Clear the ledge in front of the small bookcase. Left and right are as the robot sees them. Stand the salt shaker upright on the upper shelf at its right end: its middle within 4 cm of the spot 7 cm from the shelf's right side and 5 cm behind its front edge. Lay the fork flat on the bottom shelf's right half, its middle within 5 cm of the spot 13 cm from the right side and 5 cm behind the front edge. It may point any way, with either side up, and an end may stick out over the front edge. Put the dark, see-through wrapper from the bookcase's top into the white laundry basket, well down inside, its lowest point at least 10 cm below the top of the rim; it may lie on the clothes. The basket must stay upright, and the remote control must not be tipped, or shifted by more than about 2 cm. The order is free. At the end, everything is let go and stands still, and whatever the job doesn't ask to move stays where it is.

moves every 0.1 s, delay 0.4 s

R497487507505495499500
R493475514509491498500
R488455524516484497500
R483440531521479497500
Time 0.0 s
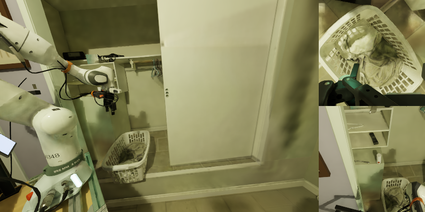C513 R399552420482598507421481559087e363456310

R479430535525476497500
R478427535526475497500
R478427535526474496500
R479428535526474496500
R479428536526474496500
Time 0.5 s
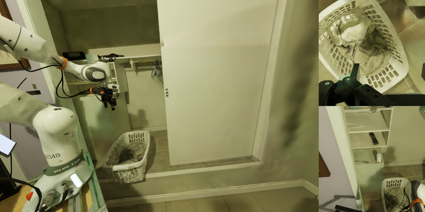C513 R395539428483597519411477540087e364458305

R480429536525474497500
R480429536525474497500
R480429537525473497500
R480429538525473496500
R480429540524473496500
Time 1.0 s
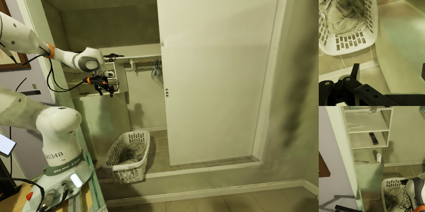C513 R388516440480589541403476506087e369461298

R480431540523474496500
R481432541523474496500
R484442537520478497500
R487451532517481497500
R492468523511488498500
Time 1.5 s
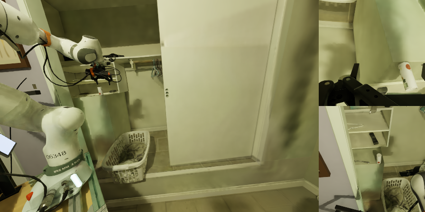C513 R381490451469574559406486468087e379460297

R496481516506493499500
R498489511504496500500
R499492508503497500500
R499493506502498501500
R499493505
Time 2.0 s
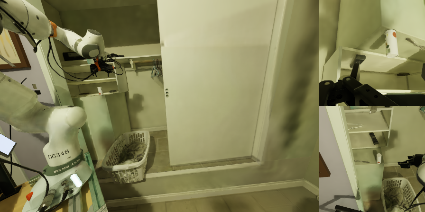C513 R376473461457563565416498446087e388457303

R500494505
R500496504
R500498503
hold
hold
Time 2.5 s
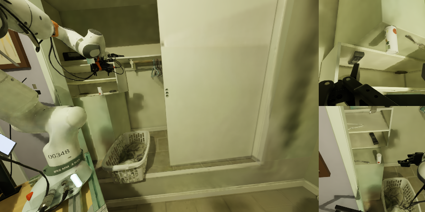C513 R376472462456562565417499444087e389456304

hold
hold
hold
R490509506502500501500
R480518513504500502500
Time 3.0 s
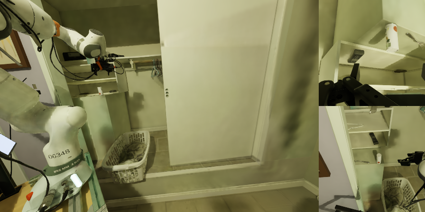C513 R376471463455561565417499444087e389455306

R465534524507500504500
R454548532508501505500
R449555535509501505500
R449556535509501505500
R459547528507501504500
R469538522506501503500
R485522513504501501500
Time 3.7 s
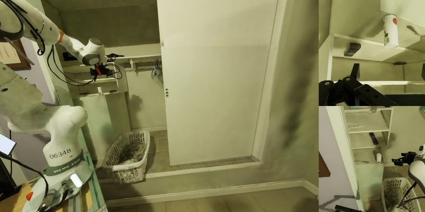C513 R363479473451551571418499443087e392454311

R495510506
hold
R503496499
R502495498
R502496498
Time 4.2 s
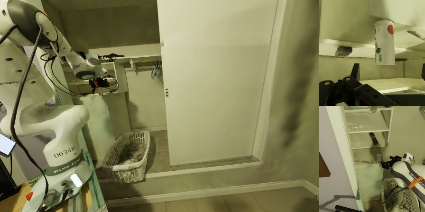C513 R351494482450545574417499444087e396450323

R501496498
R500497497
R500498498
hold
R500501498
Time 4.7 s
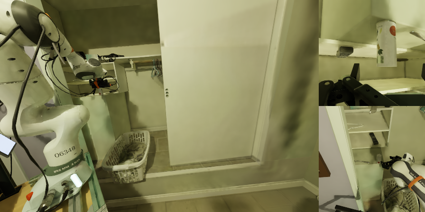C513 R351493482450544575417500445087e397450324

R500502499
R500503499
R500503499
R500503499
R500502499
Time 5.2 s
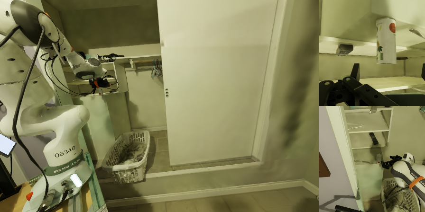C513 R351493482450543575417500444087e397450323

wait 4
R494505508
R488510516
R481517525
R477520535
R477519541499500499493
R479517544500501499493
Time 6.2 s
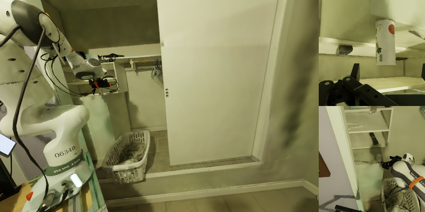C513 R350494482450543575417500444087e397450326

R482513542500501499489
R484510539501501499495
R490505531
R494500523
R498497517501501500460
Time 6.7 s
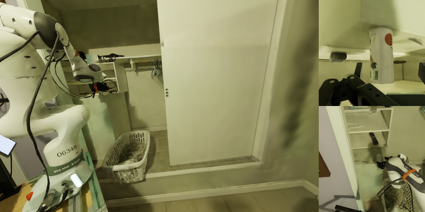C513 R343501489449544574418499443079e395448335

R499495512501501500460
R499495510501501500460
R499496509500501500460
R499498508500501500460
R499500507500501500460
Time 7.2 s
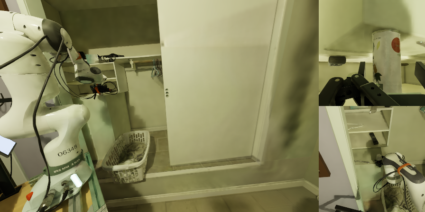C513 R340504495449544574417500444061e390448343

R499500505500501500460
R500500502500500500460
hold
hold
hold
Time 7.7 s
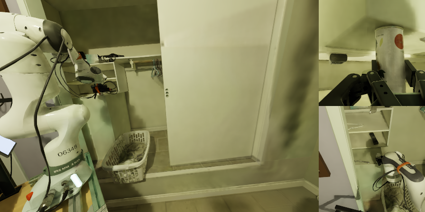C513 R340503498450544575417500444040e389448344

hold
R501490498
R501480498
R501473498
R500468497
R500475496
R499484494
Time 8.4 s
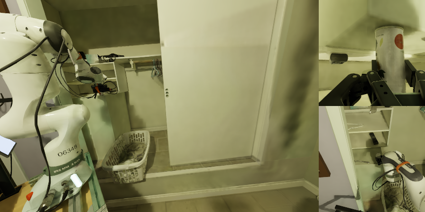C513 R340503498450544575417501444040e389448345

R499492494
R499495494
R499496494
R499496494
R499497494
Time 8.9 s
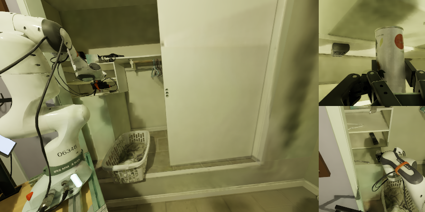C513 R340495499451543575417501445040e389448343

R499498494
R500499495
R500501496
R500502497
R500502498
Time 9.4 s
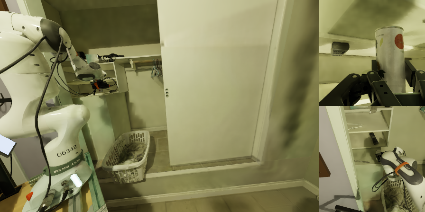C513 R340494499450543575417501445040e389448343

hold
hold
hold
hold
R502485505500505500490
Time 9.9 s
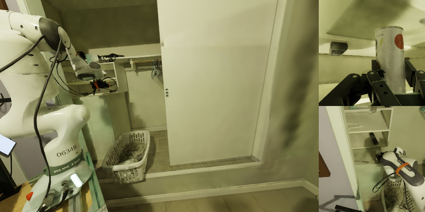C513 R340494498450544575417500444040e390448341

R504470509500509500490
R506449515500514500490
R505452515501513501490
R506444520502515501490
R506458518502512501490
R508448523502515501490
R506459520502512502490
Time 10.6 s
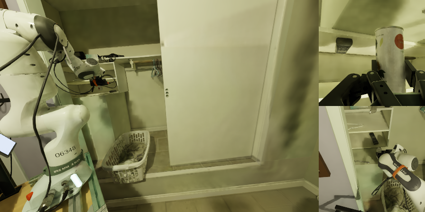C513 R341487498455546577414500450040e388448340

R507445524502515502490
R507436532501518502490
R509425541500522502490
R507436555500518503490
R506450568501512504490
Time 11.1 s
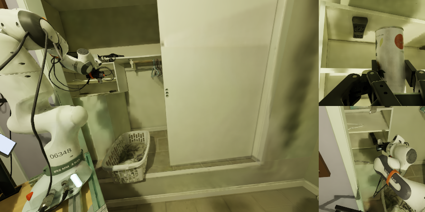C513 R343470502469544584406502465040e382448338

R504471579501506505490
R503487587500502506490
R501497590500499506490
R498500589500498506490
R497500588501498505490
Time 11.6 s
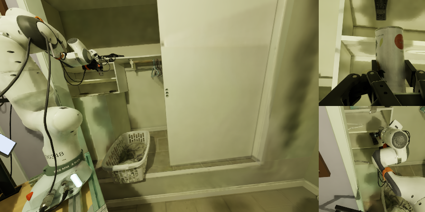C513 R345449513490544589401505487040e376449346

R494501586501498505490
R492501577501498504490
R492502569501498504490
R492503551501498503490
R492505536501498502490
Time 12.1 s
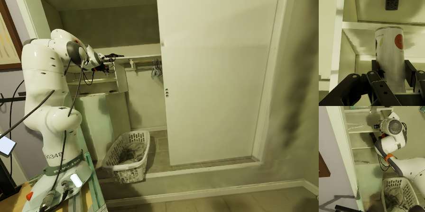C513 R347451541491545589401503489040e383456376

R493505523
R494504516
R495503511
R495503509
R495503509
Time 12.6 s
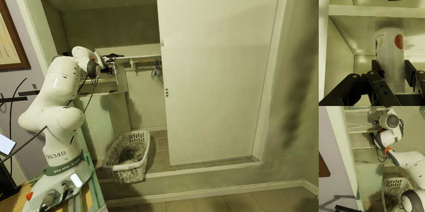C513 R347453556490545589401500489040e383467393

R495503508
R495503508
R495503508
R495503508
R495503508
R496502506501499500521
R498501504500499501521
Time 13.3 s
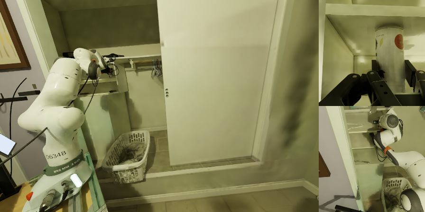C513 R347453557490544589401499489040e383469395

R499501501500500501521
R500501500500500501513
hold
hold
hold
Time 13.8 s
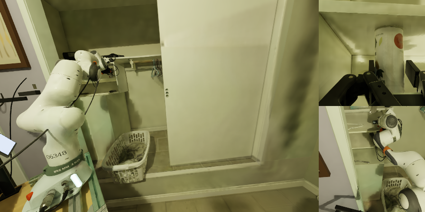C513 R345454560489544589401500488057e382471397

hold
hold
hold
hold
hold
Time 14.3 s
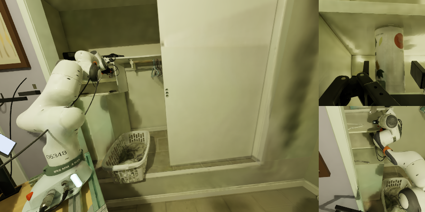C513 R345454560489544589401500488061e382471398

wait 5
R501499498
R501499498
hold
hold
hold
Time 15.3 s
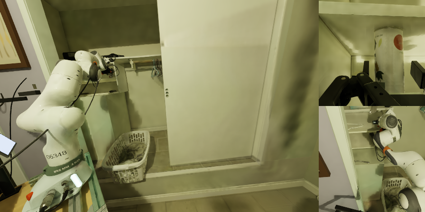C513 R345454560488544589401500487061e382471398

hold
hold
hold
hold
hold
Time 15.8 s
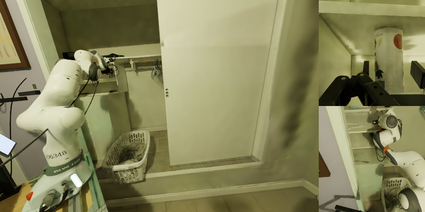C513 R345454559489544589401500487061e382470397

R501498485
R503497469
R505497449
R507498432
R498509425497494497500
R490521423496487495500
R481534433495480493500
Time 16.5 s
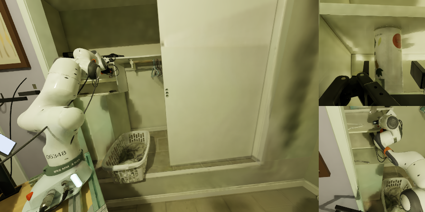C513 R346452555487542590401498487061e383465390

R483535451497482492500
R478536460498480492500
R480527472500483493500
R471529469500477493500
R463532464499471493500
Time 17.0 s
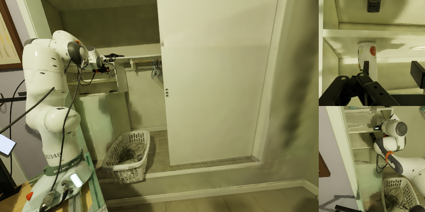C513 R342455534474545586404496473061e383453370

R454537457498464493494
R450537453498461493494
R449536451498460493495
R450535452499460493500
R450536454499459494500
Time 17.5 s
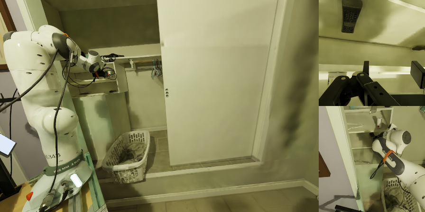C513 R332472521452550572417500445060e379450361

R451537457499459495500
R455541470499463497495
R459545483499466499495
R466542494500471499495
R471536502500475500500
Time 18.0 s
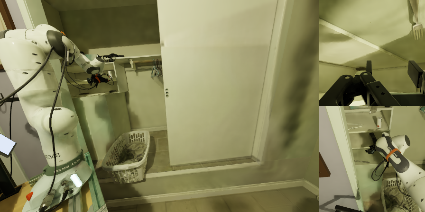C513 R317489505432558544446501416054e379450359

R477517506501482501500
R482500508502487502500
R486489507503491502500
R488485505503492501500
R489485503503493501500
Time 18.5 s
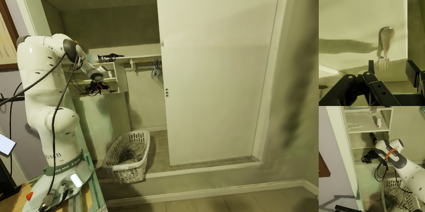C513 R308508497424563518476498403049e382452368

R489486502503493501500
R491488504502495501500
R494491505502497501500
R497494505
R499497503
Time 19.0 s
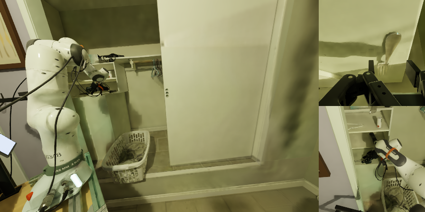C513 R306510497423562513481498402049e384454373

hold
hold
hold
hold
hold
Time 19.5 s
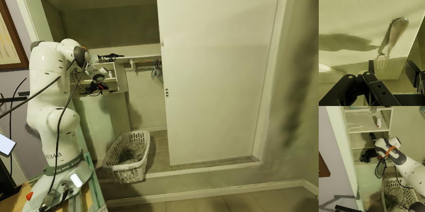C513 R304507499421561512485500401049e385455375

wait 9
R501501499
R501502499
R501502499
hold
hold
hold
R501499501
hold
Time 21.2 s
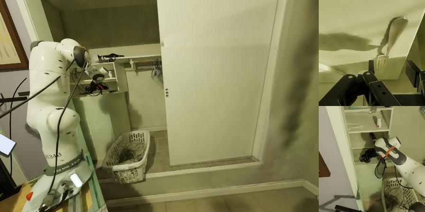C513 R304507498422561512485500401049e385455375

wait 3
R495505502
R490511503500502500500
R486515504500503500495
R482516504500503500495
R484516503
R488515504
R492513505
R494510505
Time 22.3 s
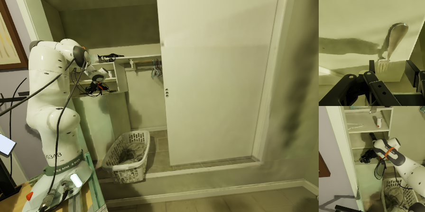C513 R303510499423562513483500401045e384455375

R494508505
R493506505
R493505504
R493505504
R493505504500499502460
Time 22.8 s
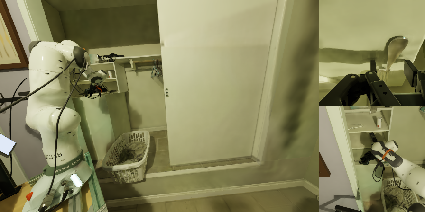C513 R301514498424563514481500402044e383455375

R493505504500499502460
R493505504500499502460
R493506503500499502470
R494506502500498502480
R495507501500498501490
R497507500500498500493
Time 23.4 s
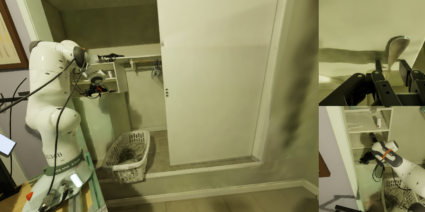C513 R301514499423562515481500402025e384455375

R498507499500499500493
R499507499500499500494
R499507499
R499507499
R499507499
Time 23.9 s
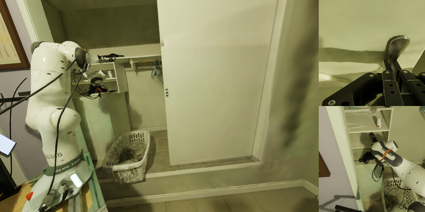C513 R300514500422561515481500402007e384456377

R499507499
R499494499
R499482499
R499473499
R500464499
R501467499
R503474498
R504481497
R504486496
R504487496
R504488497
R505491497
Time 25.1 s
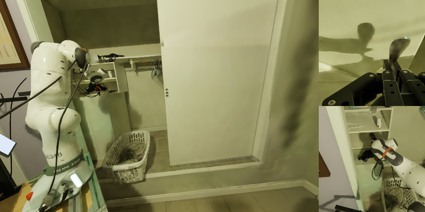C513 R299508501421560515481501402007e384456376

R504495498
R503499499
R502502500
R501503500
R501503500
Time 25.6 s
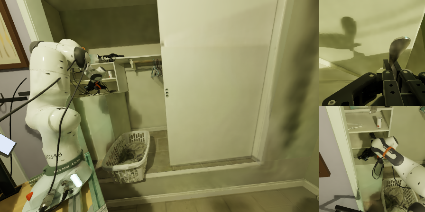C513 R299505500422561514482500402007e383455376

R500503500
R499503500
R499503500
R499502500
hold
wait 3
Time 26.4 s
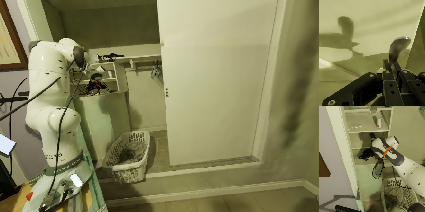C513 R300505499422561514482500402007e383455375

R510499508500509500494
R521498516500518500494
R531496522500527500494
R536494521500532500494
R539493519500534500494
R540493517500535500494
R541493517500535500494
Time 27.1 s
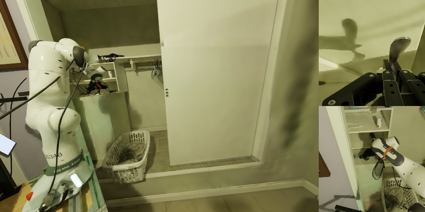C513 R303505503424561521474499404007e383455374

R541494517500535500494
R539495518500535499494
R537495519500535499494
R531496521501534500494
R524497520501530501494
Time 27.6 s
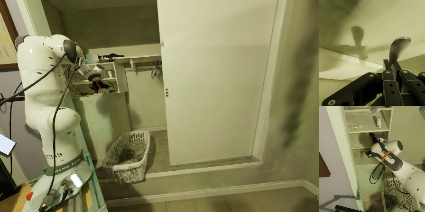C513 R316503513438561549437499422007e381452368

R516497516501524502494
R511499525502517503494
R509501534502513503494
R502504550502508503494
R493505563502504503494
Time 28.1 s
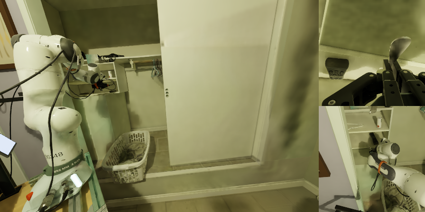C513 R329503521465563569411501454007e380452367

R484507572501501503494
R478510576501500503494
R478510570
R479508563
R484507546
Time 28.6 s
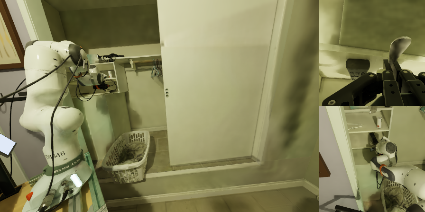C513 R333505532475562574406502467007e382456375

R489506532
R492505520
R495504513
R496503509
R496504507
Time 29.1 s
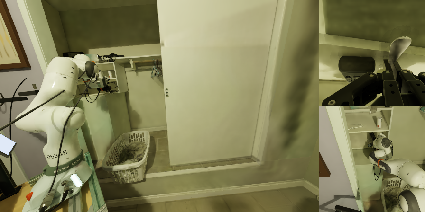C513 R328510552473561574406500466007e381468394

R496504506
R496504505
R496504505
R496504505
R496504504499501500514
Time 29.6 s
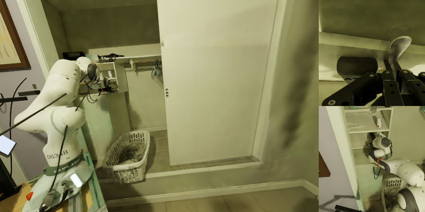C513 R328511554473561575406500466007e380471397

R497504503499501500512
R498504502499500500511
R501504501
R502504500
R502504499
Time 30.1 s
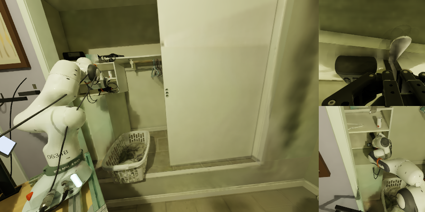C513 R326511555474561575406500467017e380471398

R501504498
R501504498
R501504498
R501504498
R501504498
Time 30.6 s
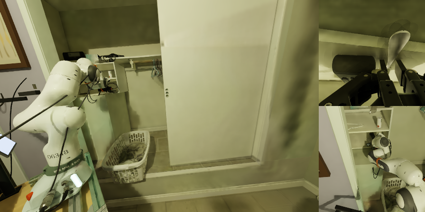C513 R326511556474561575406500467018e379471398

R501504498
R501504498
R501504498
R501504498
R501504498
R501504498
R501504498
R501504498
R505495487
R509486477
R514473463
R519460449
R521445441498502508507
R522438437496503516507
R523435437495505522512
R524436439494506525507
R523438442494507527513
R522439445494508528508
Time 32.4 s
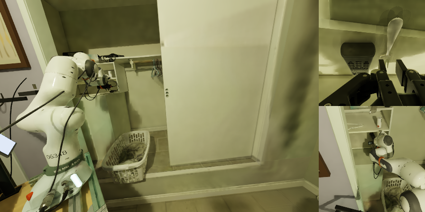C513 R331498547469559574405490469026e382464388

R522439448495508528513
R522440449495509528507
R521439455495509528513
R520439460495510529508
R517441469494510529508
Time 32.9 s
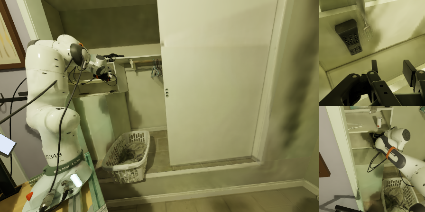C513 R339471531453550573416450480043e384453370

R515443477493511530500
R510442487493510531500
R507439495493510533500
R505437502494510533500
R504435507494509534500
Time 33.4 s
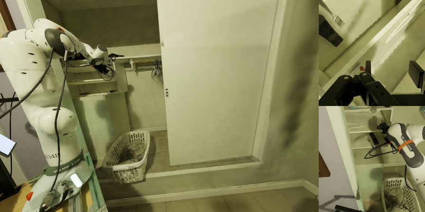C513 R344449520444536575438423490057e380450358

R504442510495509530500
R504450513497508527500
R503467512499506518500
R502481509500505512500
R503489507501504507500
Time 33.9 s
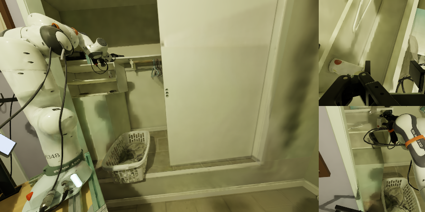C513 R345427518441520578472404503058e380449357

R503492505501504505500
R502493503502503503500
R502494502502503503500
R501495501501503502500
R501497501
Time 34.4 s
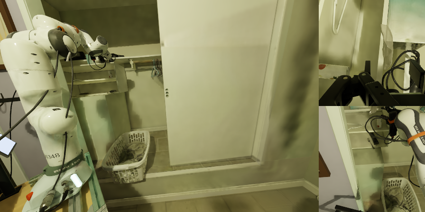C513 R345418521441513579489401508058e382450360

hold
R502501500
R502501500
R502502500
R502502500
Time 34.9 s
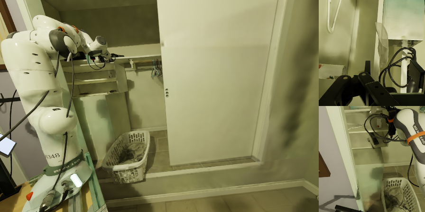C513 R345416522443510581492401507058e381450360

R501502500
R501501499
hold
hold
hold
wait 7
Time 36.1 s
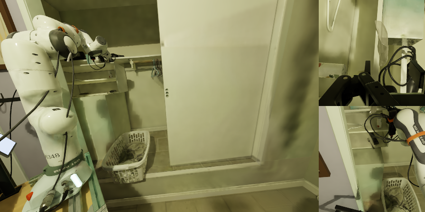C513 R346416522443510582492401507058e381450361

R490502506
R480503514
R471504523
R467501532
R469499537503500503500
R473497540503499504500
R478496539503499504500
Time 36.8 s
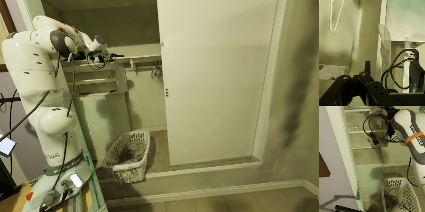C513 R343418522443513581489401509058e382450362

R481495538503500504500
R487494529503500504500
R492493520503500504500
R496492513503500503460
R498492509503500502460
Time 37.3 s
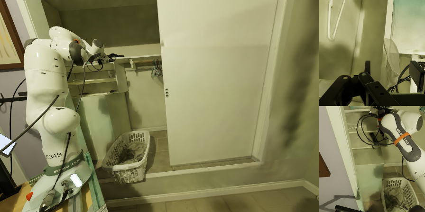C513 R333420532443514581488401509058e383454373

R497493507503500502460
R496495506502500502460
R497497506502500501466
R498499505501500501476
R500500503501500500486
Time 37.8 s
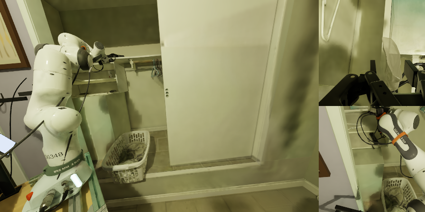C513 R331419536443512581490401508034e384458380

R501502502500500499489
R501502501500500499489
R501502500500500499490
R500502499
R500502499
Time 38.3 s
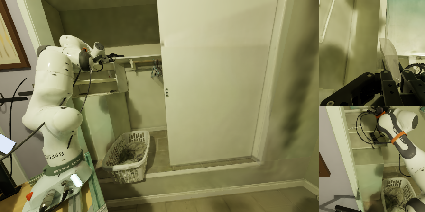C513 R330418538443510581492401507011e383458381

R500502499
R500502499
R500494489
R501486479
R501481472
R502478466
R501486471
R501495478
R501503486497500500490
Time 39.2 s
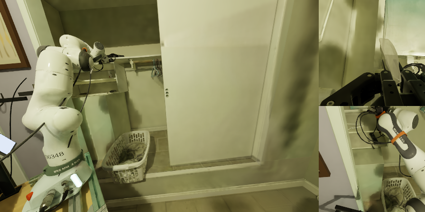C513 R330415536443509582492400505011e383458380

R501506490496500500490
R501506492497500500490
R501504491497500500490
R500502491
R500500493
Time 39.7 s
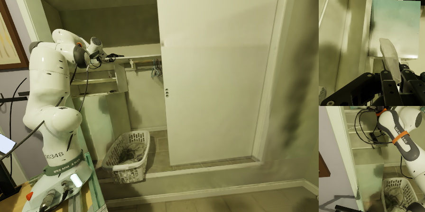C513 R330411531443508582491400504011e382456376

R499500495
hold
hold
R500501502
R500500502
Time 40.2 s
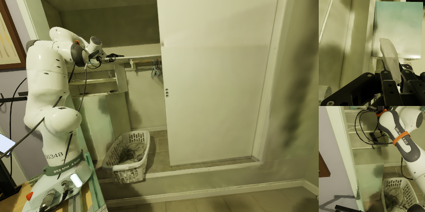C513 R331412529443510582491401506011e382455374

R500499502
R499498502
R499498502
R499498502
R499498502
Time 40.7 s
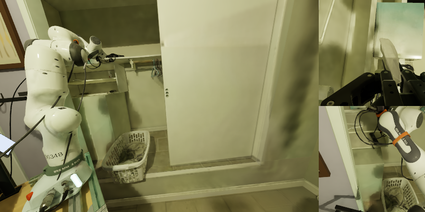C513 R331412529443511582491401507011e382454373

R499498502
R499498502
R499498502
R499498502
R499498501
R500498501
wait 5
R510502488499499498490
R520503476498499497490
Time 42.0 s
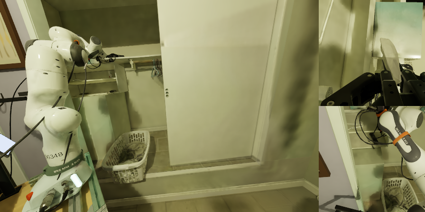C513 R331412529443510582491401507011e382454373

R537506455496499494490
R551511438494500491490
R560521426492502489490
R565531422491503487490
R565552428489503485490
R564569435488503483490
R558586450487503483490
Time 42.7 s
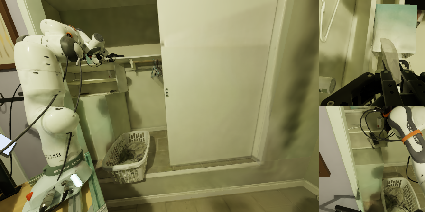C513 R341410518439515578486401508011e381451362

R552596462486502482490
R547603471486501482490
R545604476486501481490
R545602477486501481490
R545600476487500481490
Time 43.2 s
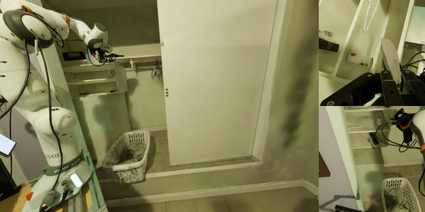C513 R360426500444535575469407519011e376448343

R544598475487500481490
R543597475487500481490
R541597476487500481490
R539596478488500481490
R536597482488500480490
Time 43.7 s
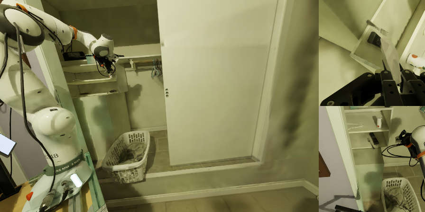C513 R374462496453559566448421533011e375448340

R534598486489500480490
R530599489490500481490
R528600491491500482490
R525600492492501485490
R523600493493501487490
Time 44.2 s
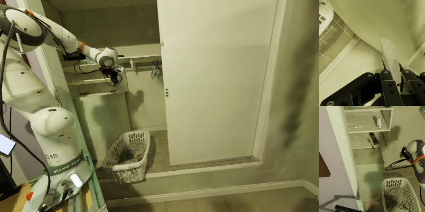C513 R387497490467579552431442543011e375448341

R520599494494501489490
R517599495495501489490
R512599497495502490490
R508599498495502490490
R505598500495502491490
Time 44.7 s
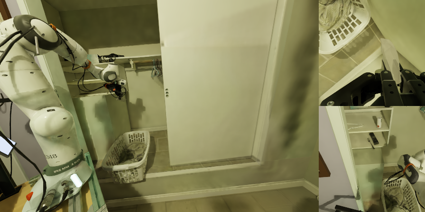C513 R393537489482590540420463547010e380449352

R502598502496501492490
R500598503496501493490
R498599504496501493490
R497598505496501493490
R496596508496501493490
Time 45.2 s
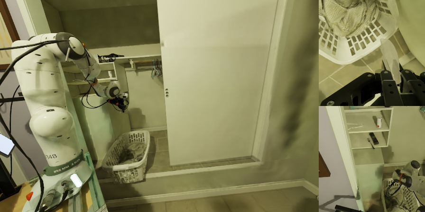C513 R395570489494594533416477549010e390453367

R497595511496501492490
R498594512496501492490
R499593513497501492490
R500593513497500493490
R502590512499500495490
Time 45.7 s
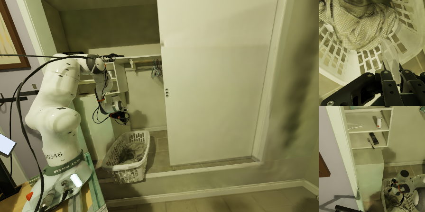C513 R394608488503597526414489549010e396467391

R504588511501501497490
R506585510502501498490
R507582509503501499490
R506568509503501500490
R505556510503502500490
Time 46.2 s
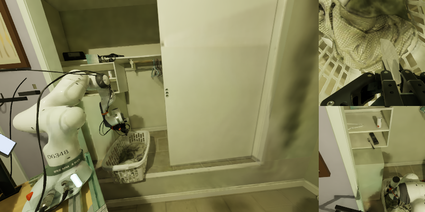C513 R391643489511598519413500549010e387490412

R505536510503502500490
R505520510503503500490
R504509509503503500490
R504503507503503500490
R504502504502502500490
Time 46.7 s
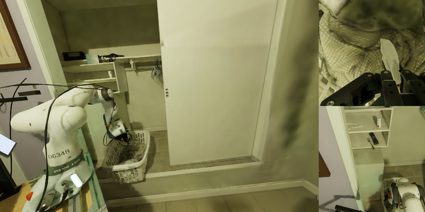C513 R392673489511598519412501548010e384514421

R504503502502502500490
R505503501502502500540
R505503500502503500540
R505503500502503500540
R504500500502503500531
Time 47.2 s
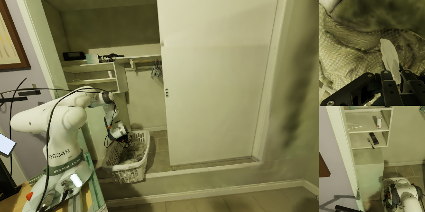C513 R392675491512597520412501548010e383520422

R504498501502502501521
R504496502502502501512
R504496501
R503497499
R501498498
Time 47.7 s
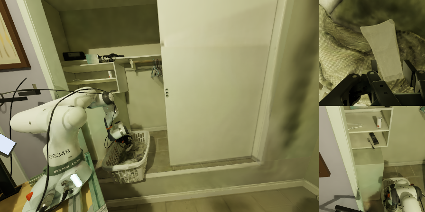C513 R392677491512597520412501548045e383521422

R500499497
R499499496
R499499496
R499499497
R500498498
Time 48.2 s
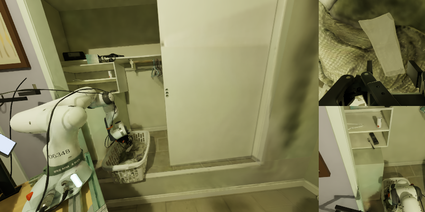C513 R393676492512597522413499549053e383521422

R500498499
R500498500
R500497500
R500497500
R500498500
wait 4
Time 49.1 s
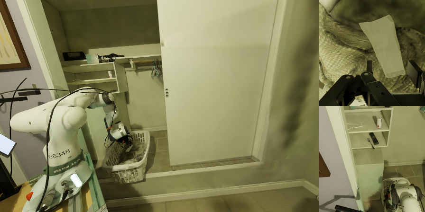C513 R393676492512597522413499549053e383521422

hold
R499486499
R499472498
R498450497499500500510
R498432495499500499510
R497419492499500499515
R498413488497499499507
R497414485497499499511
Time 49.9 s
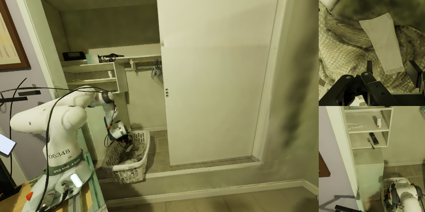C513 R393673492511597522413499550054e383517421

R498418483497499499505
R499432484497499499507
R501446485497500499500
R502468488497500500500
R502484491
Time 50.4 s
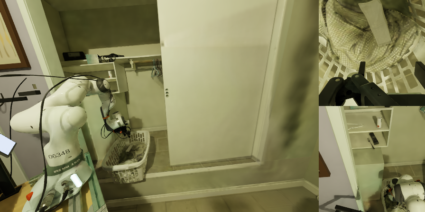C513 R392645493511596524413498550073e383495414

R502496495
R503501498
R503501500
R503500502
R503500503
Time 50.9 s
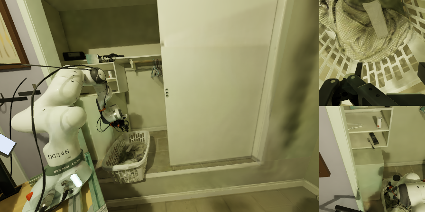C513 R391628489511597523414499550079e385479405

R502499503
R501499504
R500499504
R500499503
R500500502
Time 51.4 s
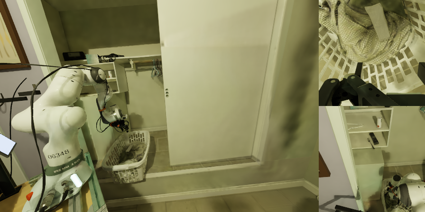C513 R391629488511597521413499550079e386479405

hold
hold
hold
hold
hold
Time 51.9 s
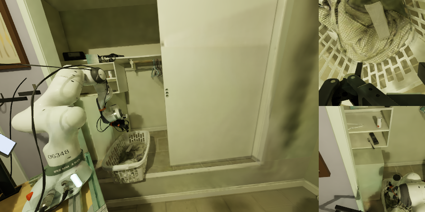C513 R392628489512597521413500550079e386479405

hold
hold
hold
hold
hold
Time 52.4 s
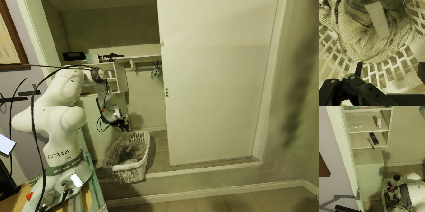C513 R392628489512597521413500550079e386479405

hold
hold
hold
hold
hold
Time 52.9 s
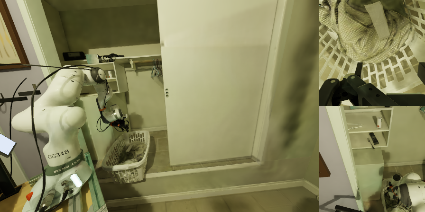C513 R392628489512597521413500550079e386479405

done
